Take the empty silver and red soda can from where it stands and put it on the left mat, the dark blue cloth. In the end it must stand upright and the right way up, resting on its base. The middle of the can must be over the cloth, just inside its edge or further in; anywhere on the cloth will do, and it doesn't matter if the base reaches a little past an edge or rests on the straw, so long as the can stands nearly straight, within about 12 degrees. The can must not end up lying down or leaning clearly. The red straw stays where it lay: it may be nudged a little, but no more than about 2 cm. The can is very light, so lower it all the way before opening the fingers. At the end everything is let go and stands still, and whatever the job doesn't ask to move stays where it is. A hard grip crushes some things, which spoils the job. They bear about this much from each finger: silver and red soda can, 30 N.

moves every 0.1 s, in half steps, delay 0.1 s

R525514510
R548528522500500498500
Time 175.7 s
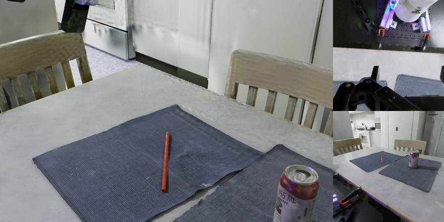C528 R468530340471595488425485564088e386469290

R554530523
R568538528502500496500
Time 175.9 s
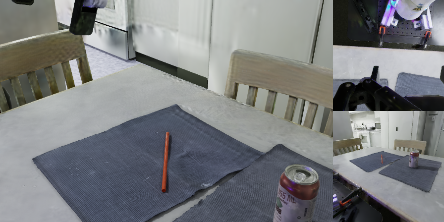C528 R471531341472595489425486565088e387469291

R578540531
R585540536503498494500
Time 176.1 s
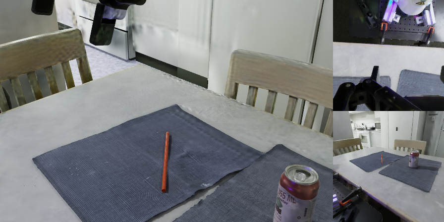C528 R475535343473596489425486565088e389467293

R568528528
R572526530502498496500
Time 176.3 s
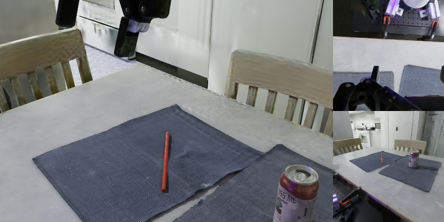C528 R481539346474596490426487566088e393465296

R579526533505498494500
R589530538505498494500
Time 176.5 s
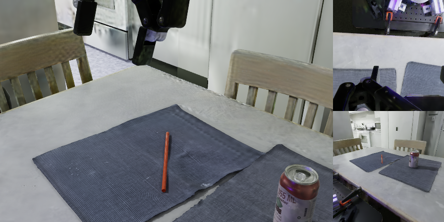C528 R485541348476597490426488566088e396464298

R572522530504498496500
R573524533504498496500
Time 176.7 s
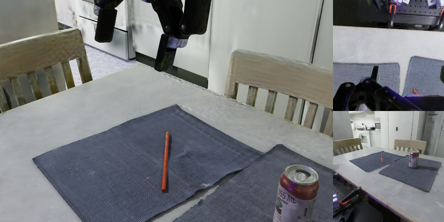C528 R490544349478597490426489566088e400463301

R579528537505498494500
R586532544507498493500
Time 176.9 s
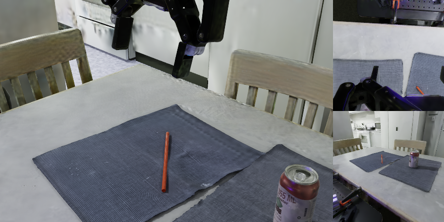C528 R494546350479597490426490566088e402463303

R569524536506498497500
R573526539506498497500
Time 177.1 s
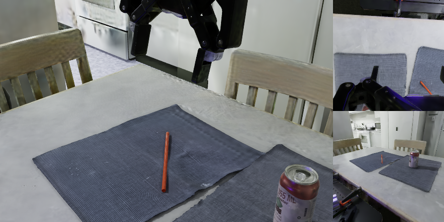C528 R500550353481598491425492566088e406462306

R579528541507498495500
R588532544507498493500
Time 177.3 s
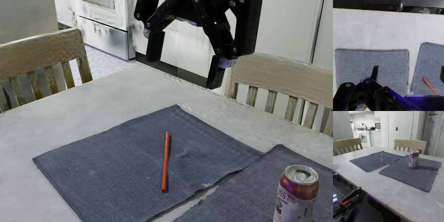C528 R504552355483598492426492566088e409462309

R571524536504498496500
R573528537504498496500
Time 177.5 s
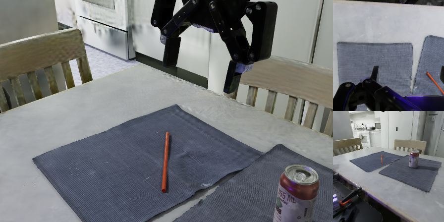C528 R508554357484599493425493566088e412462311

R581530539507498495500
R590534544507498493500
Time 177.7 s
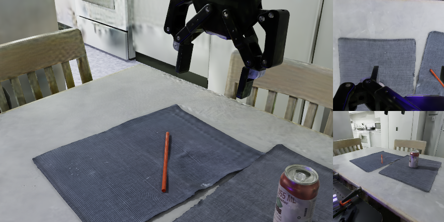C528 R513557359486599493426494567088e416462315

R573526535507498495500
R575528537505498494500
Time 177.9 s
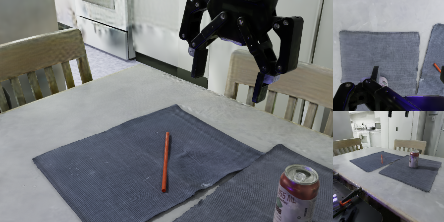C528 R519560362488599494426495567088e420462319

R581530539507498493500
R590534544507498493500
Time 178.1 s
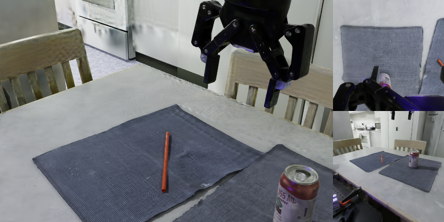C528 R523562364490599495426496567088e423463322

R575526535505498494500
R577532535505498494500
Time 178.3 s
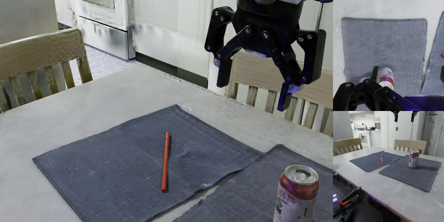C528 R528565366491600496426496567088e426464325

R583536537505498492500
R591540540505498492500
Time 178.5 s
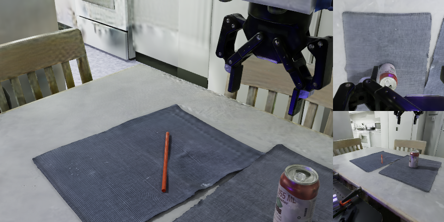C528 R532568368493600497426497567088e430465328

R575532533505498494500
R578538531505498494500
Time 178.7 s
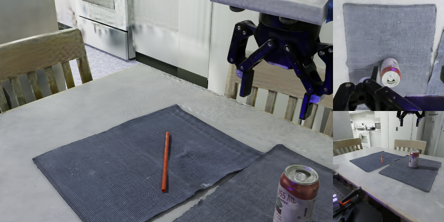C528 R536570370494600497426498567088e432467330

R580542531505498494500
R587548534505498492500
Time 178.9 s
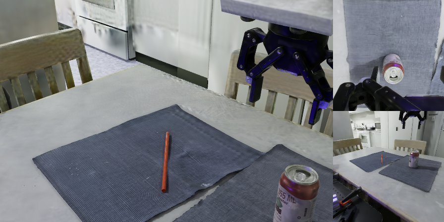C528 R541574372496600498426498568088e436469334

R572538528505496494500
R572546528505496494500
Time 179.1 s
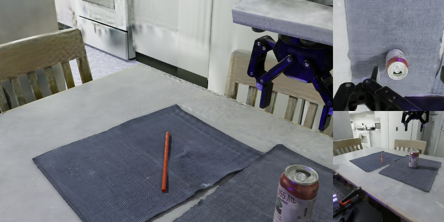C528 R545578374497600498426499568088e440471337

R572554530505496494500
R573560533505498494500
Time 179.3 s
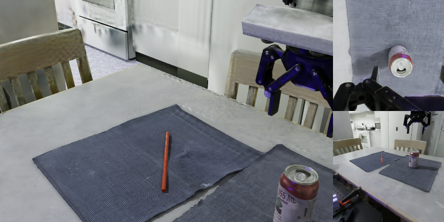C528 R548580375498600499426500568088e442473339

R562550530
R552550525
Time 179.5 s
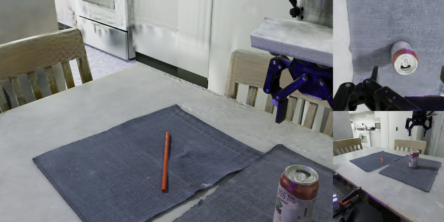C528 R552585376499600499426500568088e445475342

R542544522
R536538519
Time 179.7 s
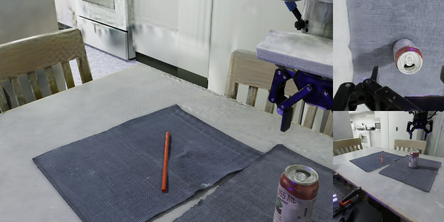C528 R555590378499600499427501568088e449478344

R531534517504496498500
R529528515504496498500
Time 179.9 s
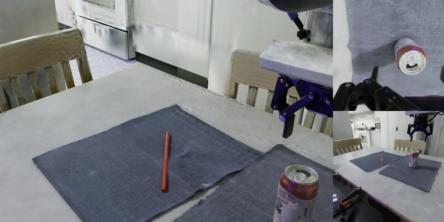C528 R556593378499600498427501568088e451480346

R525522514504496498500
R525518514504496498500
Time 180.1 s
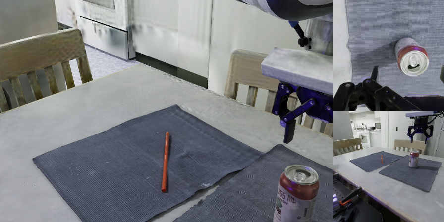C528 R556595378499600498427501568088e451481346

R523516514504496498500
R523516514506496499500
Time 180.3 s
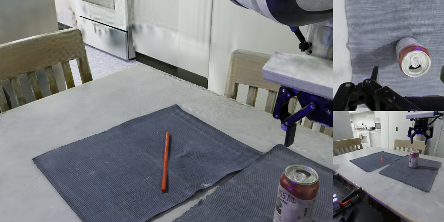C528 R557596379499600498426501568088e452482347

R523516514506498499500
R521510512506498499500
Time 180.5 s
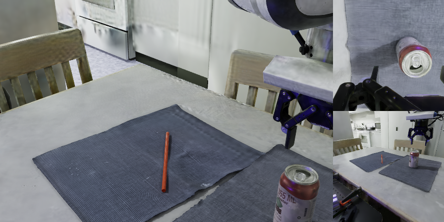C528 R557598379499600498426500568088e453483347

R519506512
R519500512504496498500
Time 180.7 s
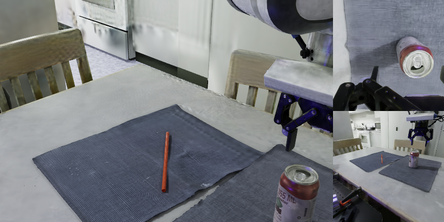C528 R558599379499600499427500568088e454483347

R517498514504496498500
R517496514504496498500
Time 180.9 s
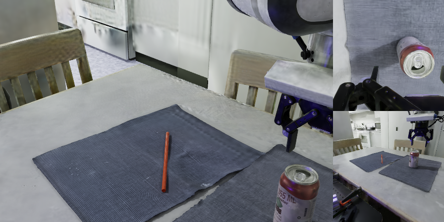C528 R558599379499600499427500568088e454483347

R515498511
R513498509
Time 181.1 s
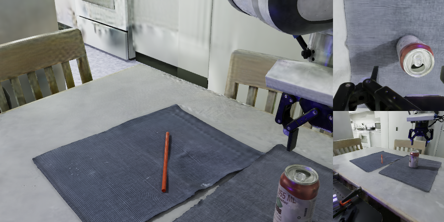C528 R558599380499600499426500567088e454484348

R510500505
R504502502
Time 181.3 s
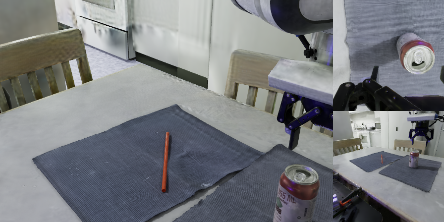C528 R560598380500600500426500567088e455484348

hold
hold
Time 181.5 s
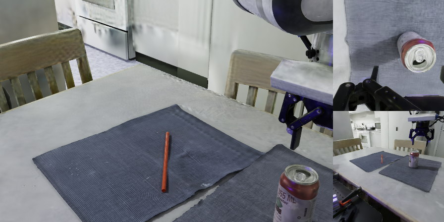C528 R560599380500600500425500567088e455485348

hold
hold
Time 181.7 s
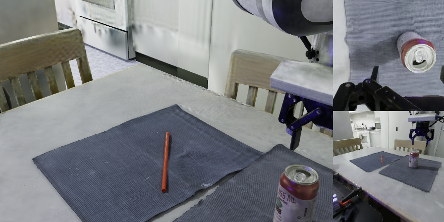C528 R560599381500600500425500566088e455485348

hold
R483504511
R466512521
R464534523
R464552517
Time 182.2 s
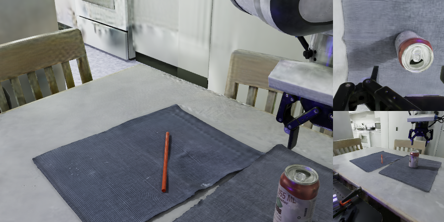C528 R558600383499600501424499565088e455485348

R471564507
R480564498
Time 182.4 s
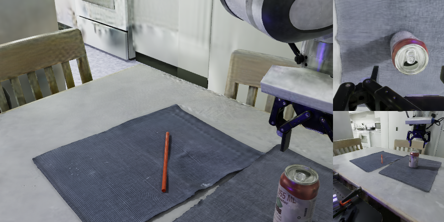C528 R557603384499600501424499565088e455485349

R486556497
R490538495
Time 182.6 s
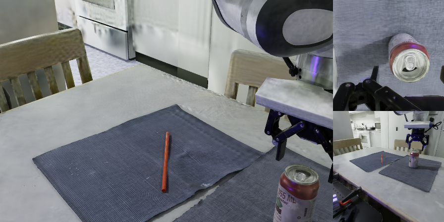C528 R556609384499600501424499565088e456487350

R492528497
R492522497
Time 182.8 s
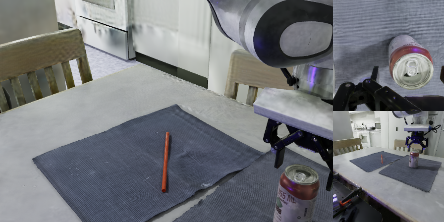C528 R556612384499600500425499566088e457488351

R492522497
R492522497
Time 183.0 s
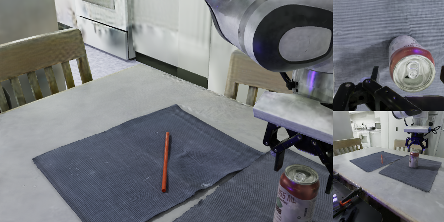C528 R556612384499600500425499566088e457488351

R492524497
R492524497
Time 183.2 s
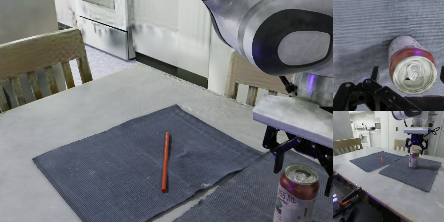C528 R556614384499600500425499566088e458489352

R492522497
R492516497
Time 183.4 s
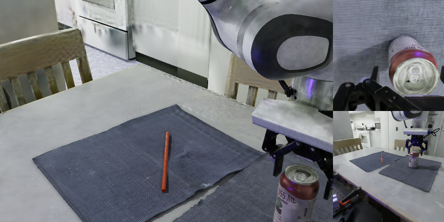C528 R556616384499600500425499566088e458490352

R492510497
R492504497
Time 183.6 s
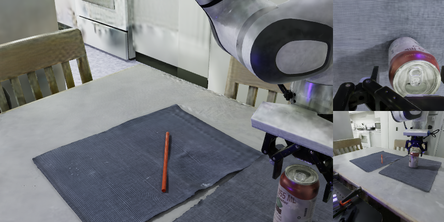C528 R556617384499600500425500566088e458490352

R492502497
R492500497
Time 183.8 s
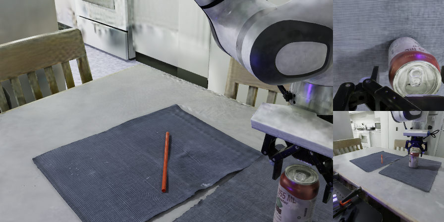C528 R556617384500600500425500566088e459490352

R492500497
R494498497
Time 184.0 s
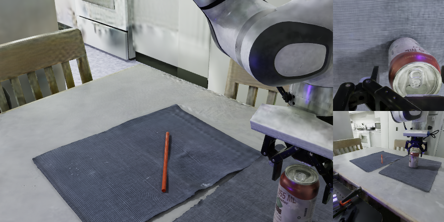C528 R555618384500600500425500566088e458490352

R494496497
R496494500
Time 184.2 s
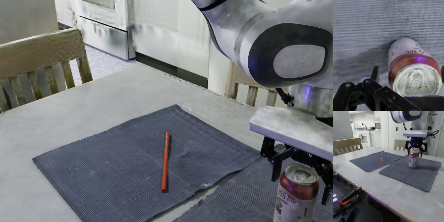C528 R555618384500600500425500566088e458490352

R496494500
R496492500
R496494500
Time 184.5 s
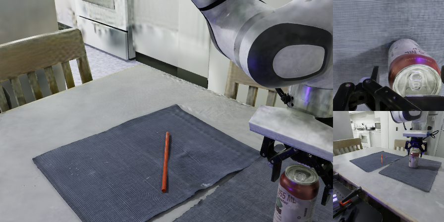C528 R555618384500600500425500566088e458490352

R498496500
hold
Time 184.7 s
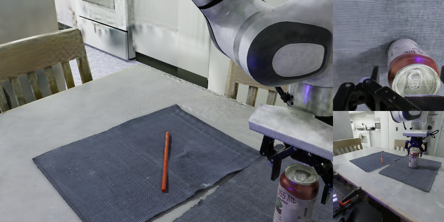C528 R555617384500600501425500566088e458490352

hold
hold
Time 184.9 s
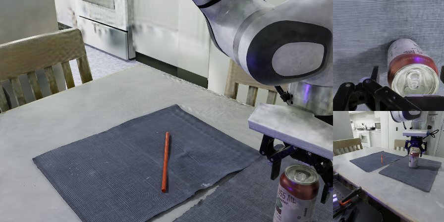C528 R555617384500600501425500566088e458490352

R500502500500500500476
R500502500500500500476
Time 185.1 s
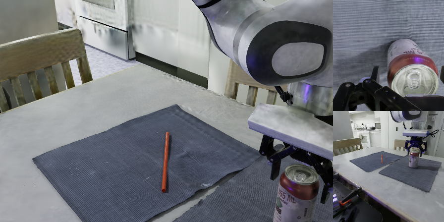C528 R555617384500600501425500566086e458490352

R500500500500500500478
R502500500500500500488
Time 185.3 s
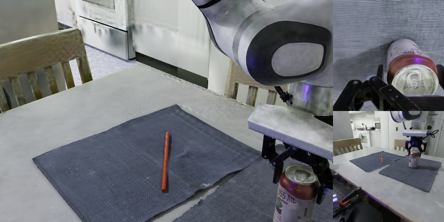C528 R555617384500600501425499566067e458490352

hold
hold
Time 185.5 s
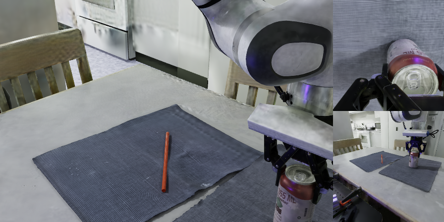C528 R555617384500600501425499566065e458489352

R500486500
R500474500
R488458505
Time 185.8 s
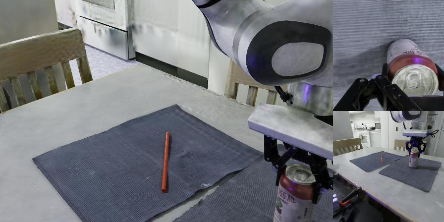C528 R555616384500600501425500566065e458489352

R473448506
R461454507
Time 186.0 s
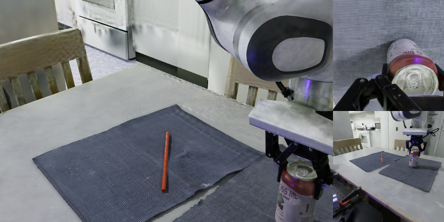C528 R555613385501600502426499567065e456488351

R455464504
R458476500
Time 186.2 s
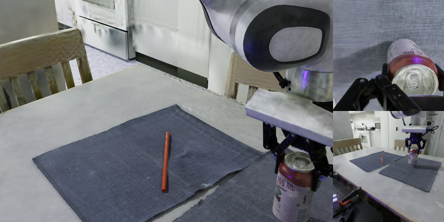C528 R553610386501600503426498567065e455485350

R462484495494500501500
R468488493494500501500
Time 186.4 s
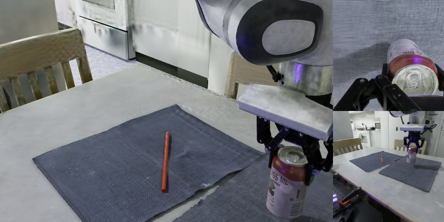C528 R550609387500600503426498567065e453484350

R473488492494498499500
R476486494494498499500
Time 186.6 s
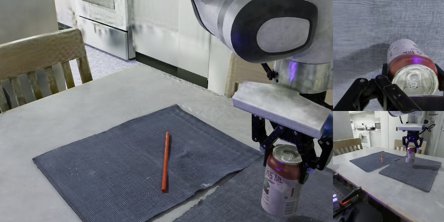C528 R548609387500600503426497567065e452483349

R480488494494498499500
R487490493494498497500
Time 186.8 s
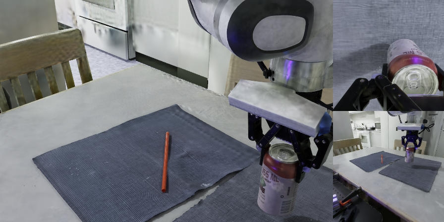C528 R547608387499600503426497567065e451482349

R493492491494498497500
R497494490494498497500
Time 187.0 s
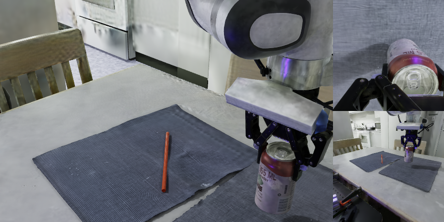C528 R546608388499600503426497567065e450482349

R499496490494498497500
R501496490494498497500
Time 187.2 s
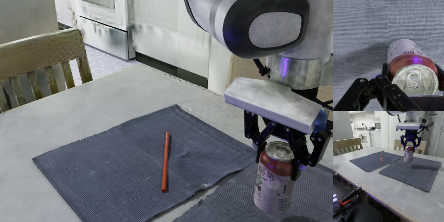C528 R546607387499600503426498567065e450481349

R501496492494500497500
R501498494
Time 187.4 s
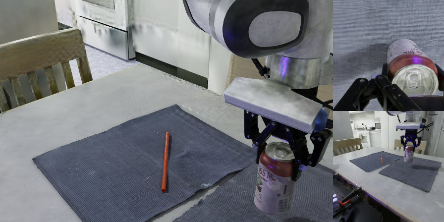C528 R546607387500600501425499567065e450481349

hold
hold
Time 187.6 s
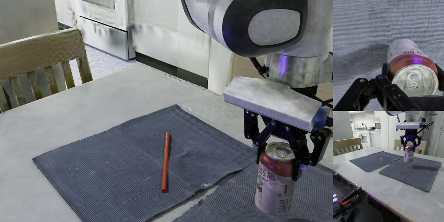C528 R546607387500600500426500567065e449481349

hold
hold
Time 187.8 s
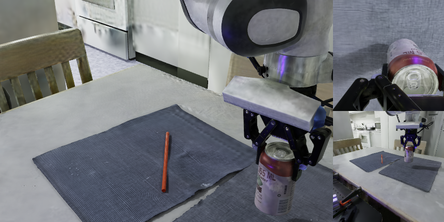C528 R546607386500600500426500567065e449481349

R473500510
R444498517
R417498525
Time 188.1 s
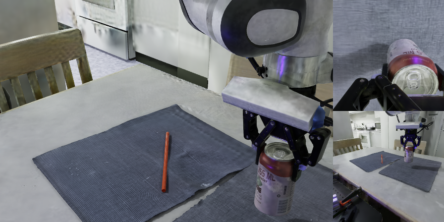C528 R544607387500600500426500567065e448480349

R403494528
R397492527
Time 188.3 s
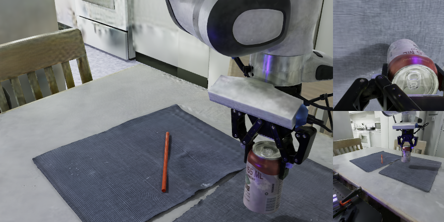C528 R537608390500600500426501567065e445478349

R426490516
R427490514
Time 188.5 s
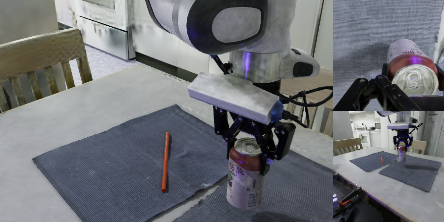C528 R532607391500600500425501567065e443476348

R425492513
R414494516
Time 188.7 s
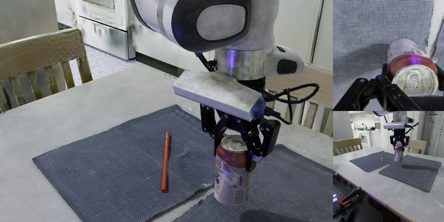C528 R525607393500600500426500567065e439474347

R432494514
R428492518
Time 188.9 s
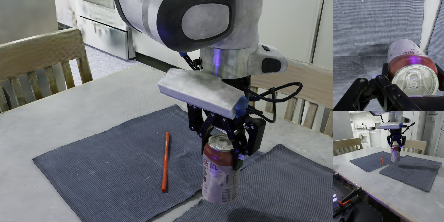C528 R519607394500600500426501567065e436472345

R426492520
R414492522
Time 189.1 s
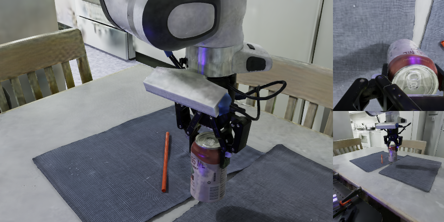C528 R516607395500600500426501567065e435471344

R434492518
R430492520
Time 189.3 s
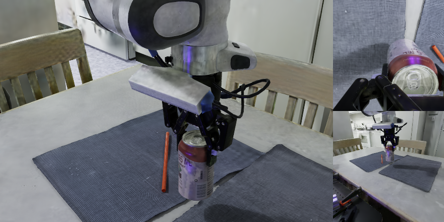C528 R508607397500600500425501567065e432470343

R428490522
R415492525
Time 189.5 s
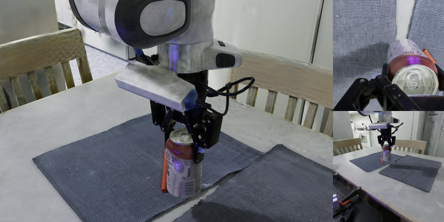C528 R503607398500600500426501567065e429468341

R436492520
R432492520
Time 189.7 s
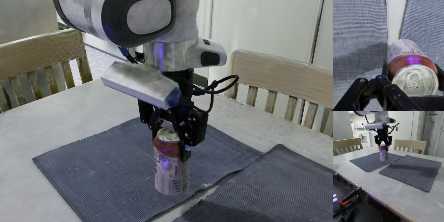C528 R498607400500600500426500567065e428468340

R430492520
R417492525
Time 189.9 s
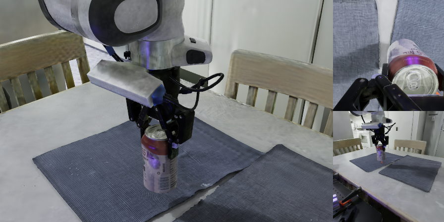C528 R492606401500600500426500567065e425467339

R438492521
R436502520
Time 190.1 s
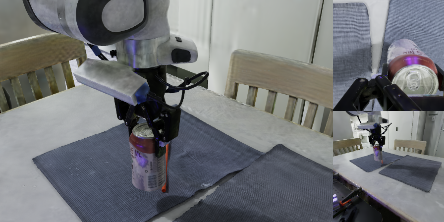C528 R486606403500600500425500567065e424466337

R440510519
R442516519
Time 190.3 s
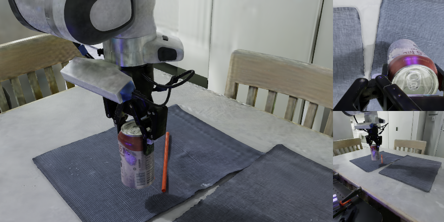C528 R482607404500600500425500567065e423465337

R446516519
R465510515
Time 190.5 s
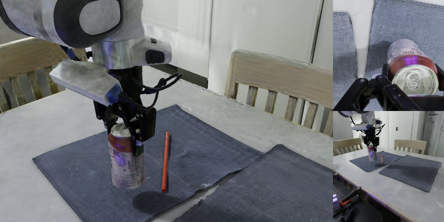C528 R476609406500600500425500567065e422465337

R479514510
R489518509
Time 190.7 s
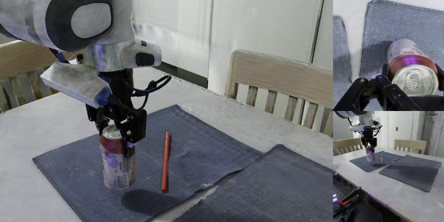C528 R474610406500600500425500567065e421465337

R493522507
R495524510
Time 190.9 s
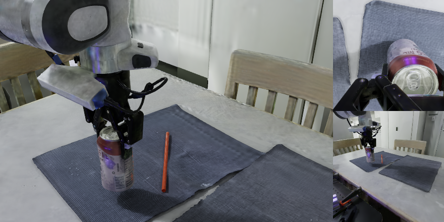C528 R473610406501600500425500567065e421465337

R497526512
R499526514
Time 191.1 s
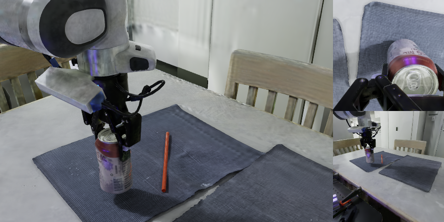C528 R472612406501600501425500566065e421465338

R499528514
R499528514
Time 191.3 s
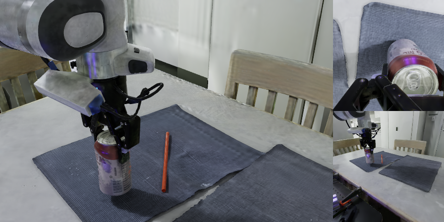C528 R472613406501600500425500566065e421466339

R499524514
R501518514
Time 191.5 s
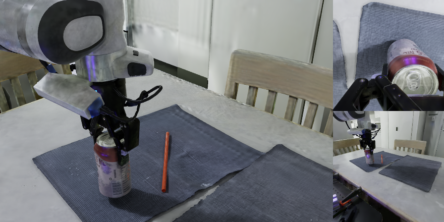C528 R471614406501600500425501566065e422466340

R503512514
R503510514
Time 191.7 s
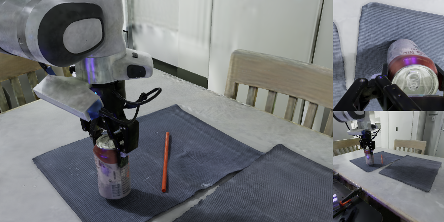C528 R471615406501600500425501566065e422466340

R503508514
R503508512
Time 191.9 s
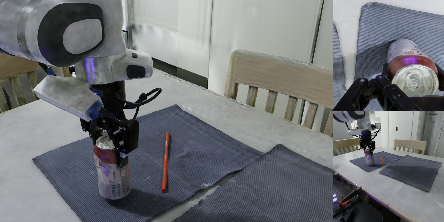C528 R471615406501600500425501566065e422466341

R505506510
R507504509
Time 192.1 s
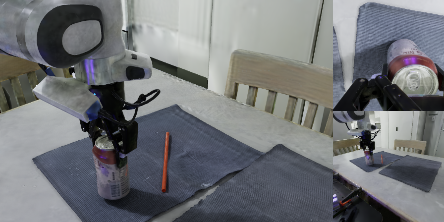C528 R471615407501600500425500567065e422467341

R507502507
R506500503
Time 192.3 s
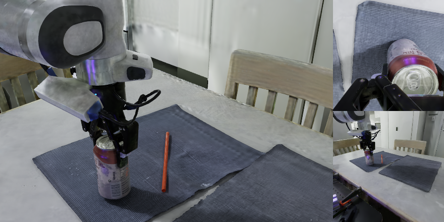C528 R471616407501600500426500567065e423467342

hold
R500498496
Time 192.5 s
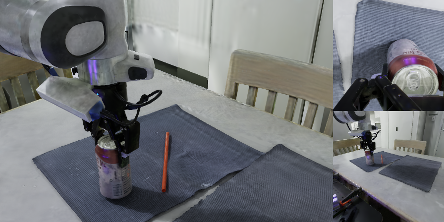C528 R472616408501600501426500567065e423467343

R498498496
R498498496
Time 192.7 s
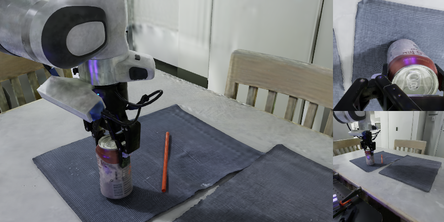C528 R472616408501600501426500567065e423467343

R498498498
R498498498
R498498498
R498498496
R498498496
R498498496500498502524
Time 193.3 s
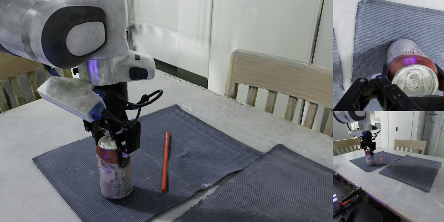C528 R472616408501600501426500567065e423467343

R498496498500500502524
R498496498500500502522
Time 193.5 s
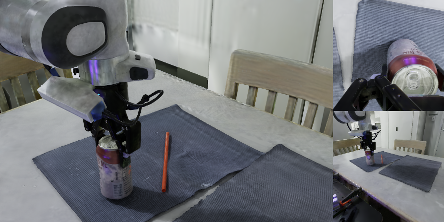C528 R472616408501600501426500567071e423467343

R498496498500500500513
R498478500
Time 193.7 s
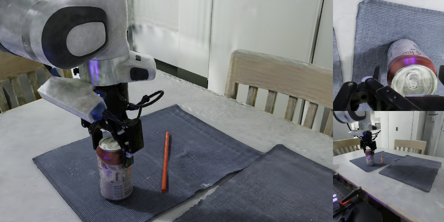C528 R472616408500600500426500567089e423467343

R498460500
R498428500
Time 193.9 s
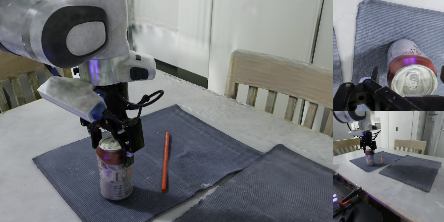C528 R472615408500600500426500567089e423467342

R500402500
R502390498
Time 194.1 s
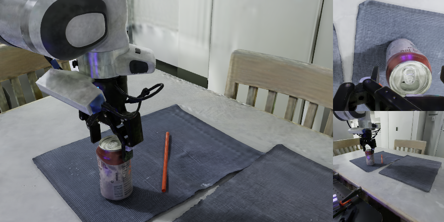C528 R471610408499600501425499566089e421465337

R505390494
R505410492
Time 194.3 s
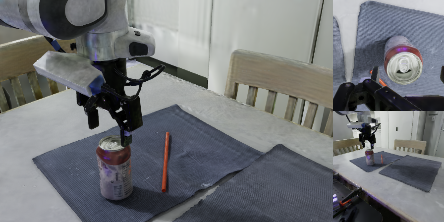C528 R471601409498600501424498565089e418464332

R507432491498504496500
R507462491496504496500
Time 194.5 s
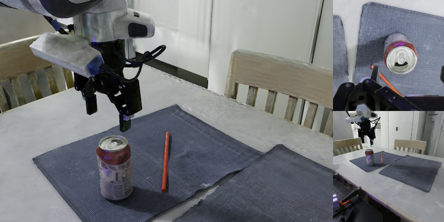C528 R471595408498600502424497565089e416463327

R509484493496506496500
R510496495496506496500
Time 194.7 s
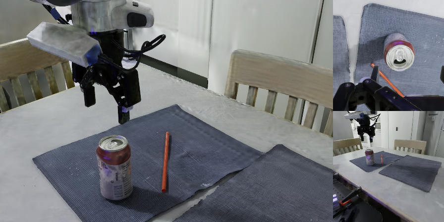C528 R470593408498600502424497565089e415462325

R510502495496506496500
R510502495496506496500
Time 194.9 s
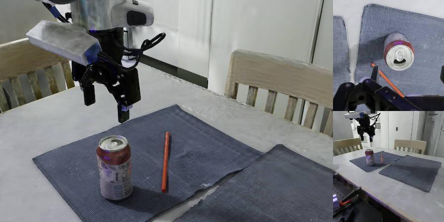C528 R470592408498600502424497565089e415462324

R510502495496506496500
R508502497496504496500
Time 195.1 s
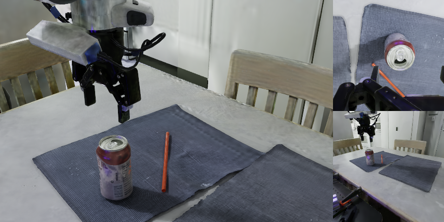C528 R471592408499600502425498566089e415462324

R506502499
R504502500
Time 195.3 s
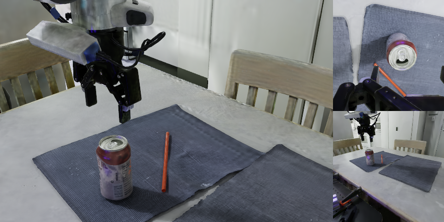C528 R471592407500600501425499567089e415462324

hold
hold
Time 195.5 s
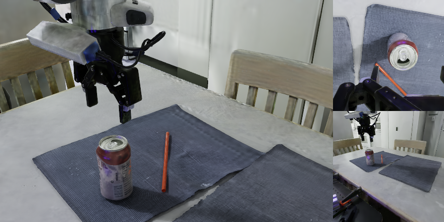C528 R472592407500600501426500567089e415462324

hold
R500502504
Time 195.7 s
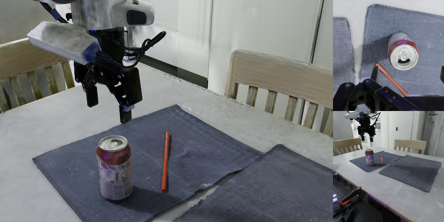C528 R472592407500600501426500567089e415462324

R500502504
hold
hold
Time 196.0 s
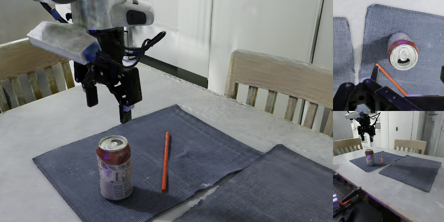C528 R472592407500600501426500567089e415462325

hold
hold
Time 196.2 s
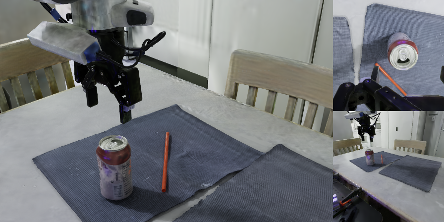C528 R472593408500600500425500567089e415462325

hold
hold
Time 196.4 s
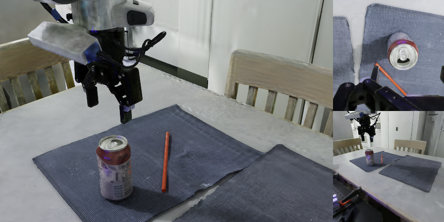C528 R472593408500600500426500567089e415462325

hold
hold
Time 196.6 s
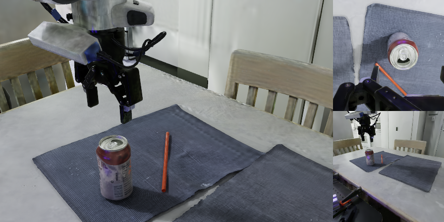C528 R472593408500600500426500567089e415462325

hold
hold
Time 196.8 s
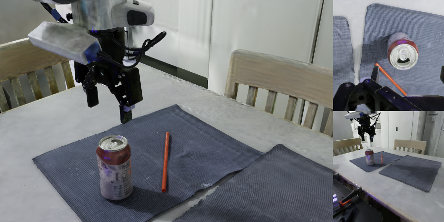C528 R472593408500600500426500567089e415462325

hold
hold
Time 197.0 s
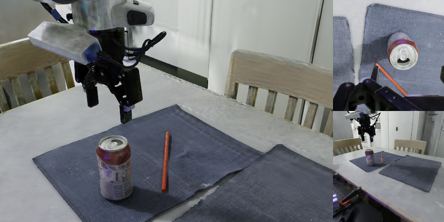C528 R472593408500600500426500567089e415462325

hold
hold
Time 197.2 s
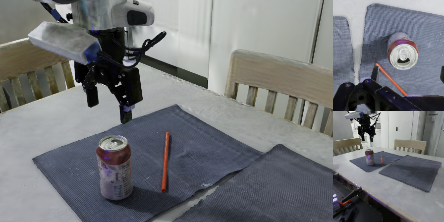C528 R472593408500600500426500567089e415462325

hold
hold
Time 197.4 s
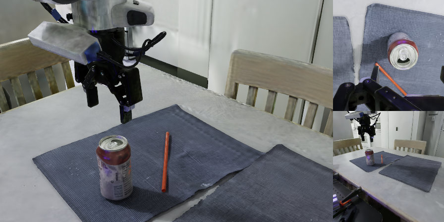C528 R472593408500600500426500567089e415462325

done
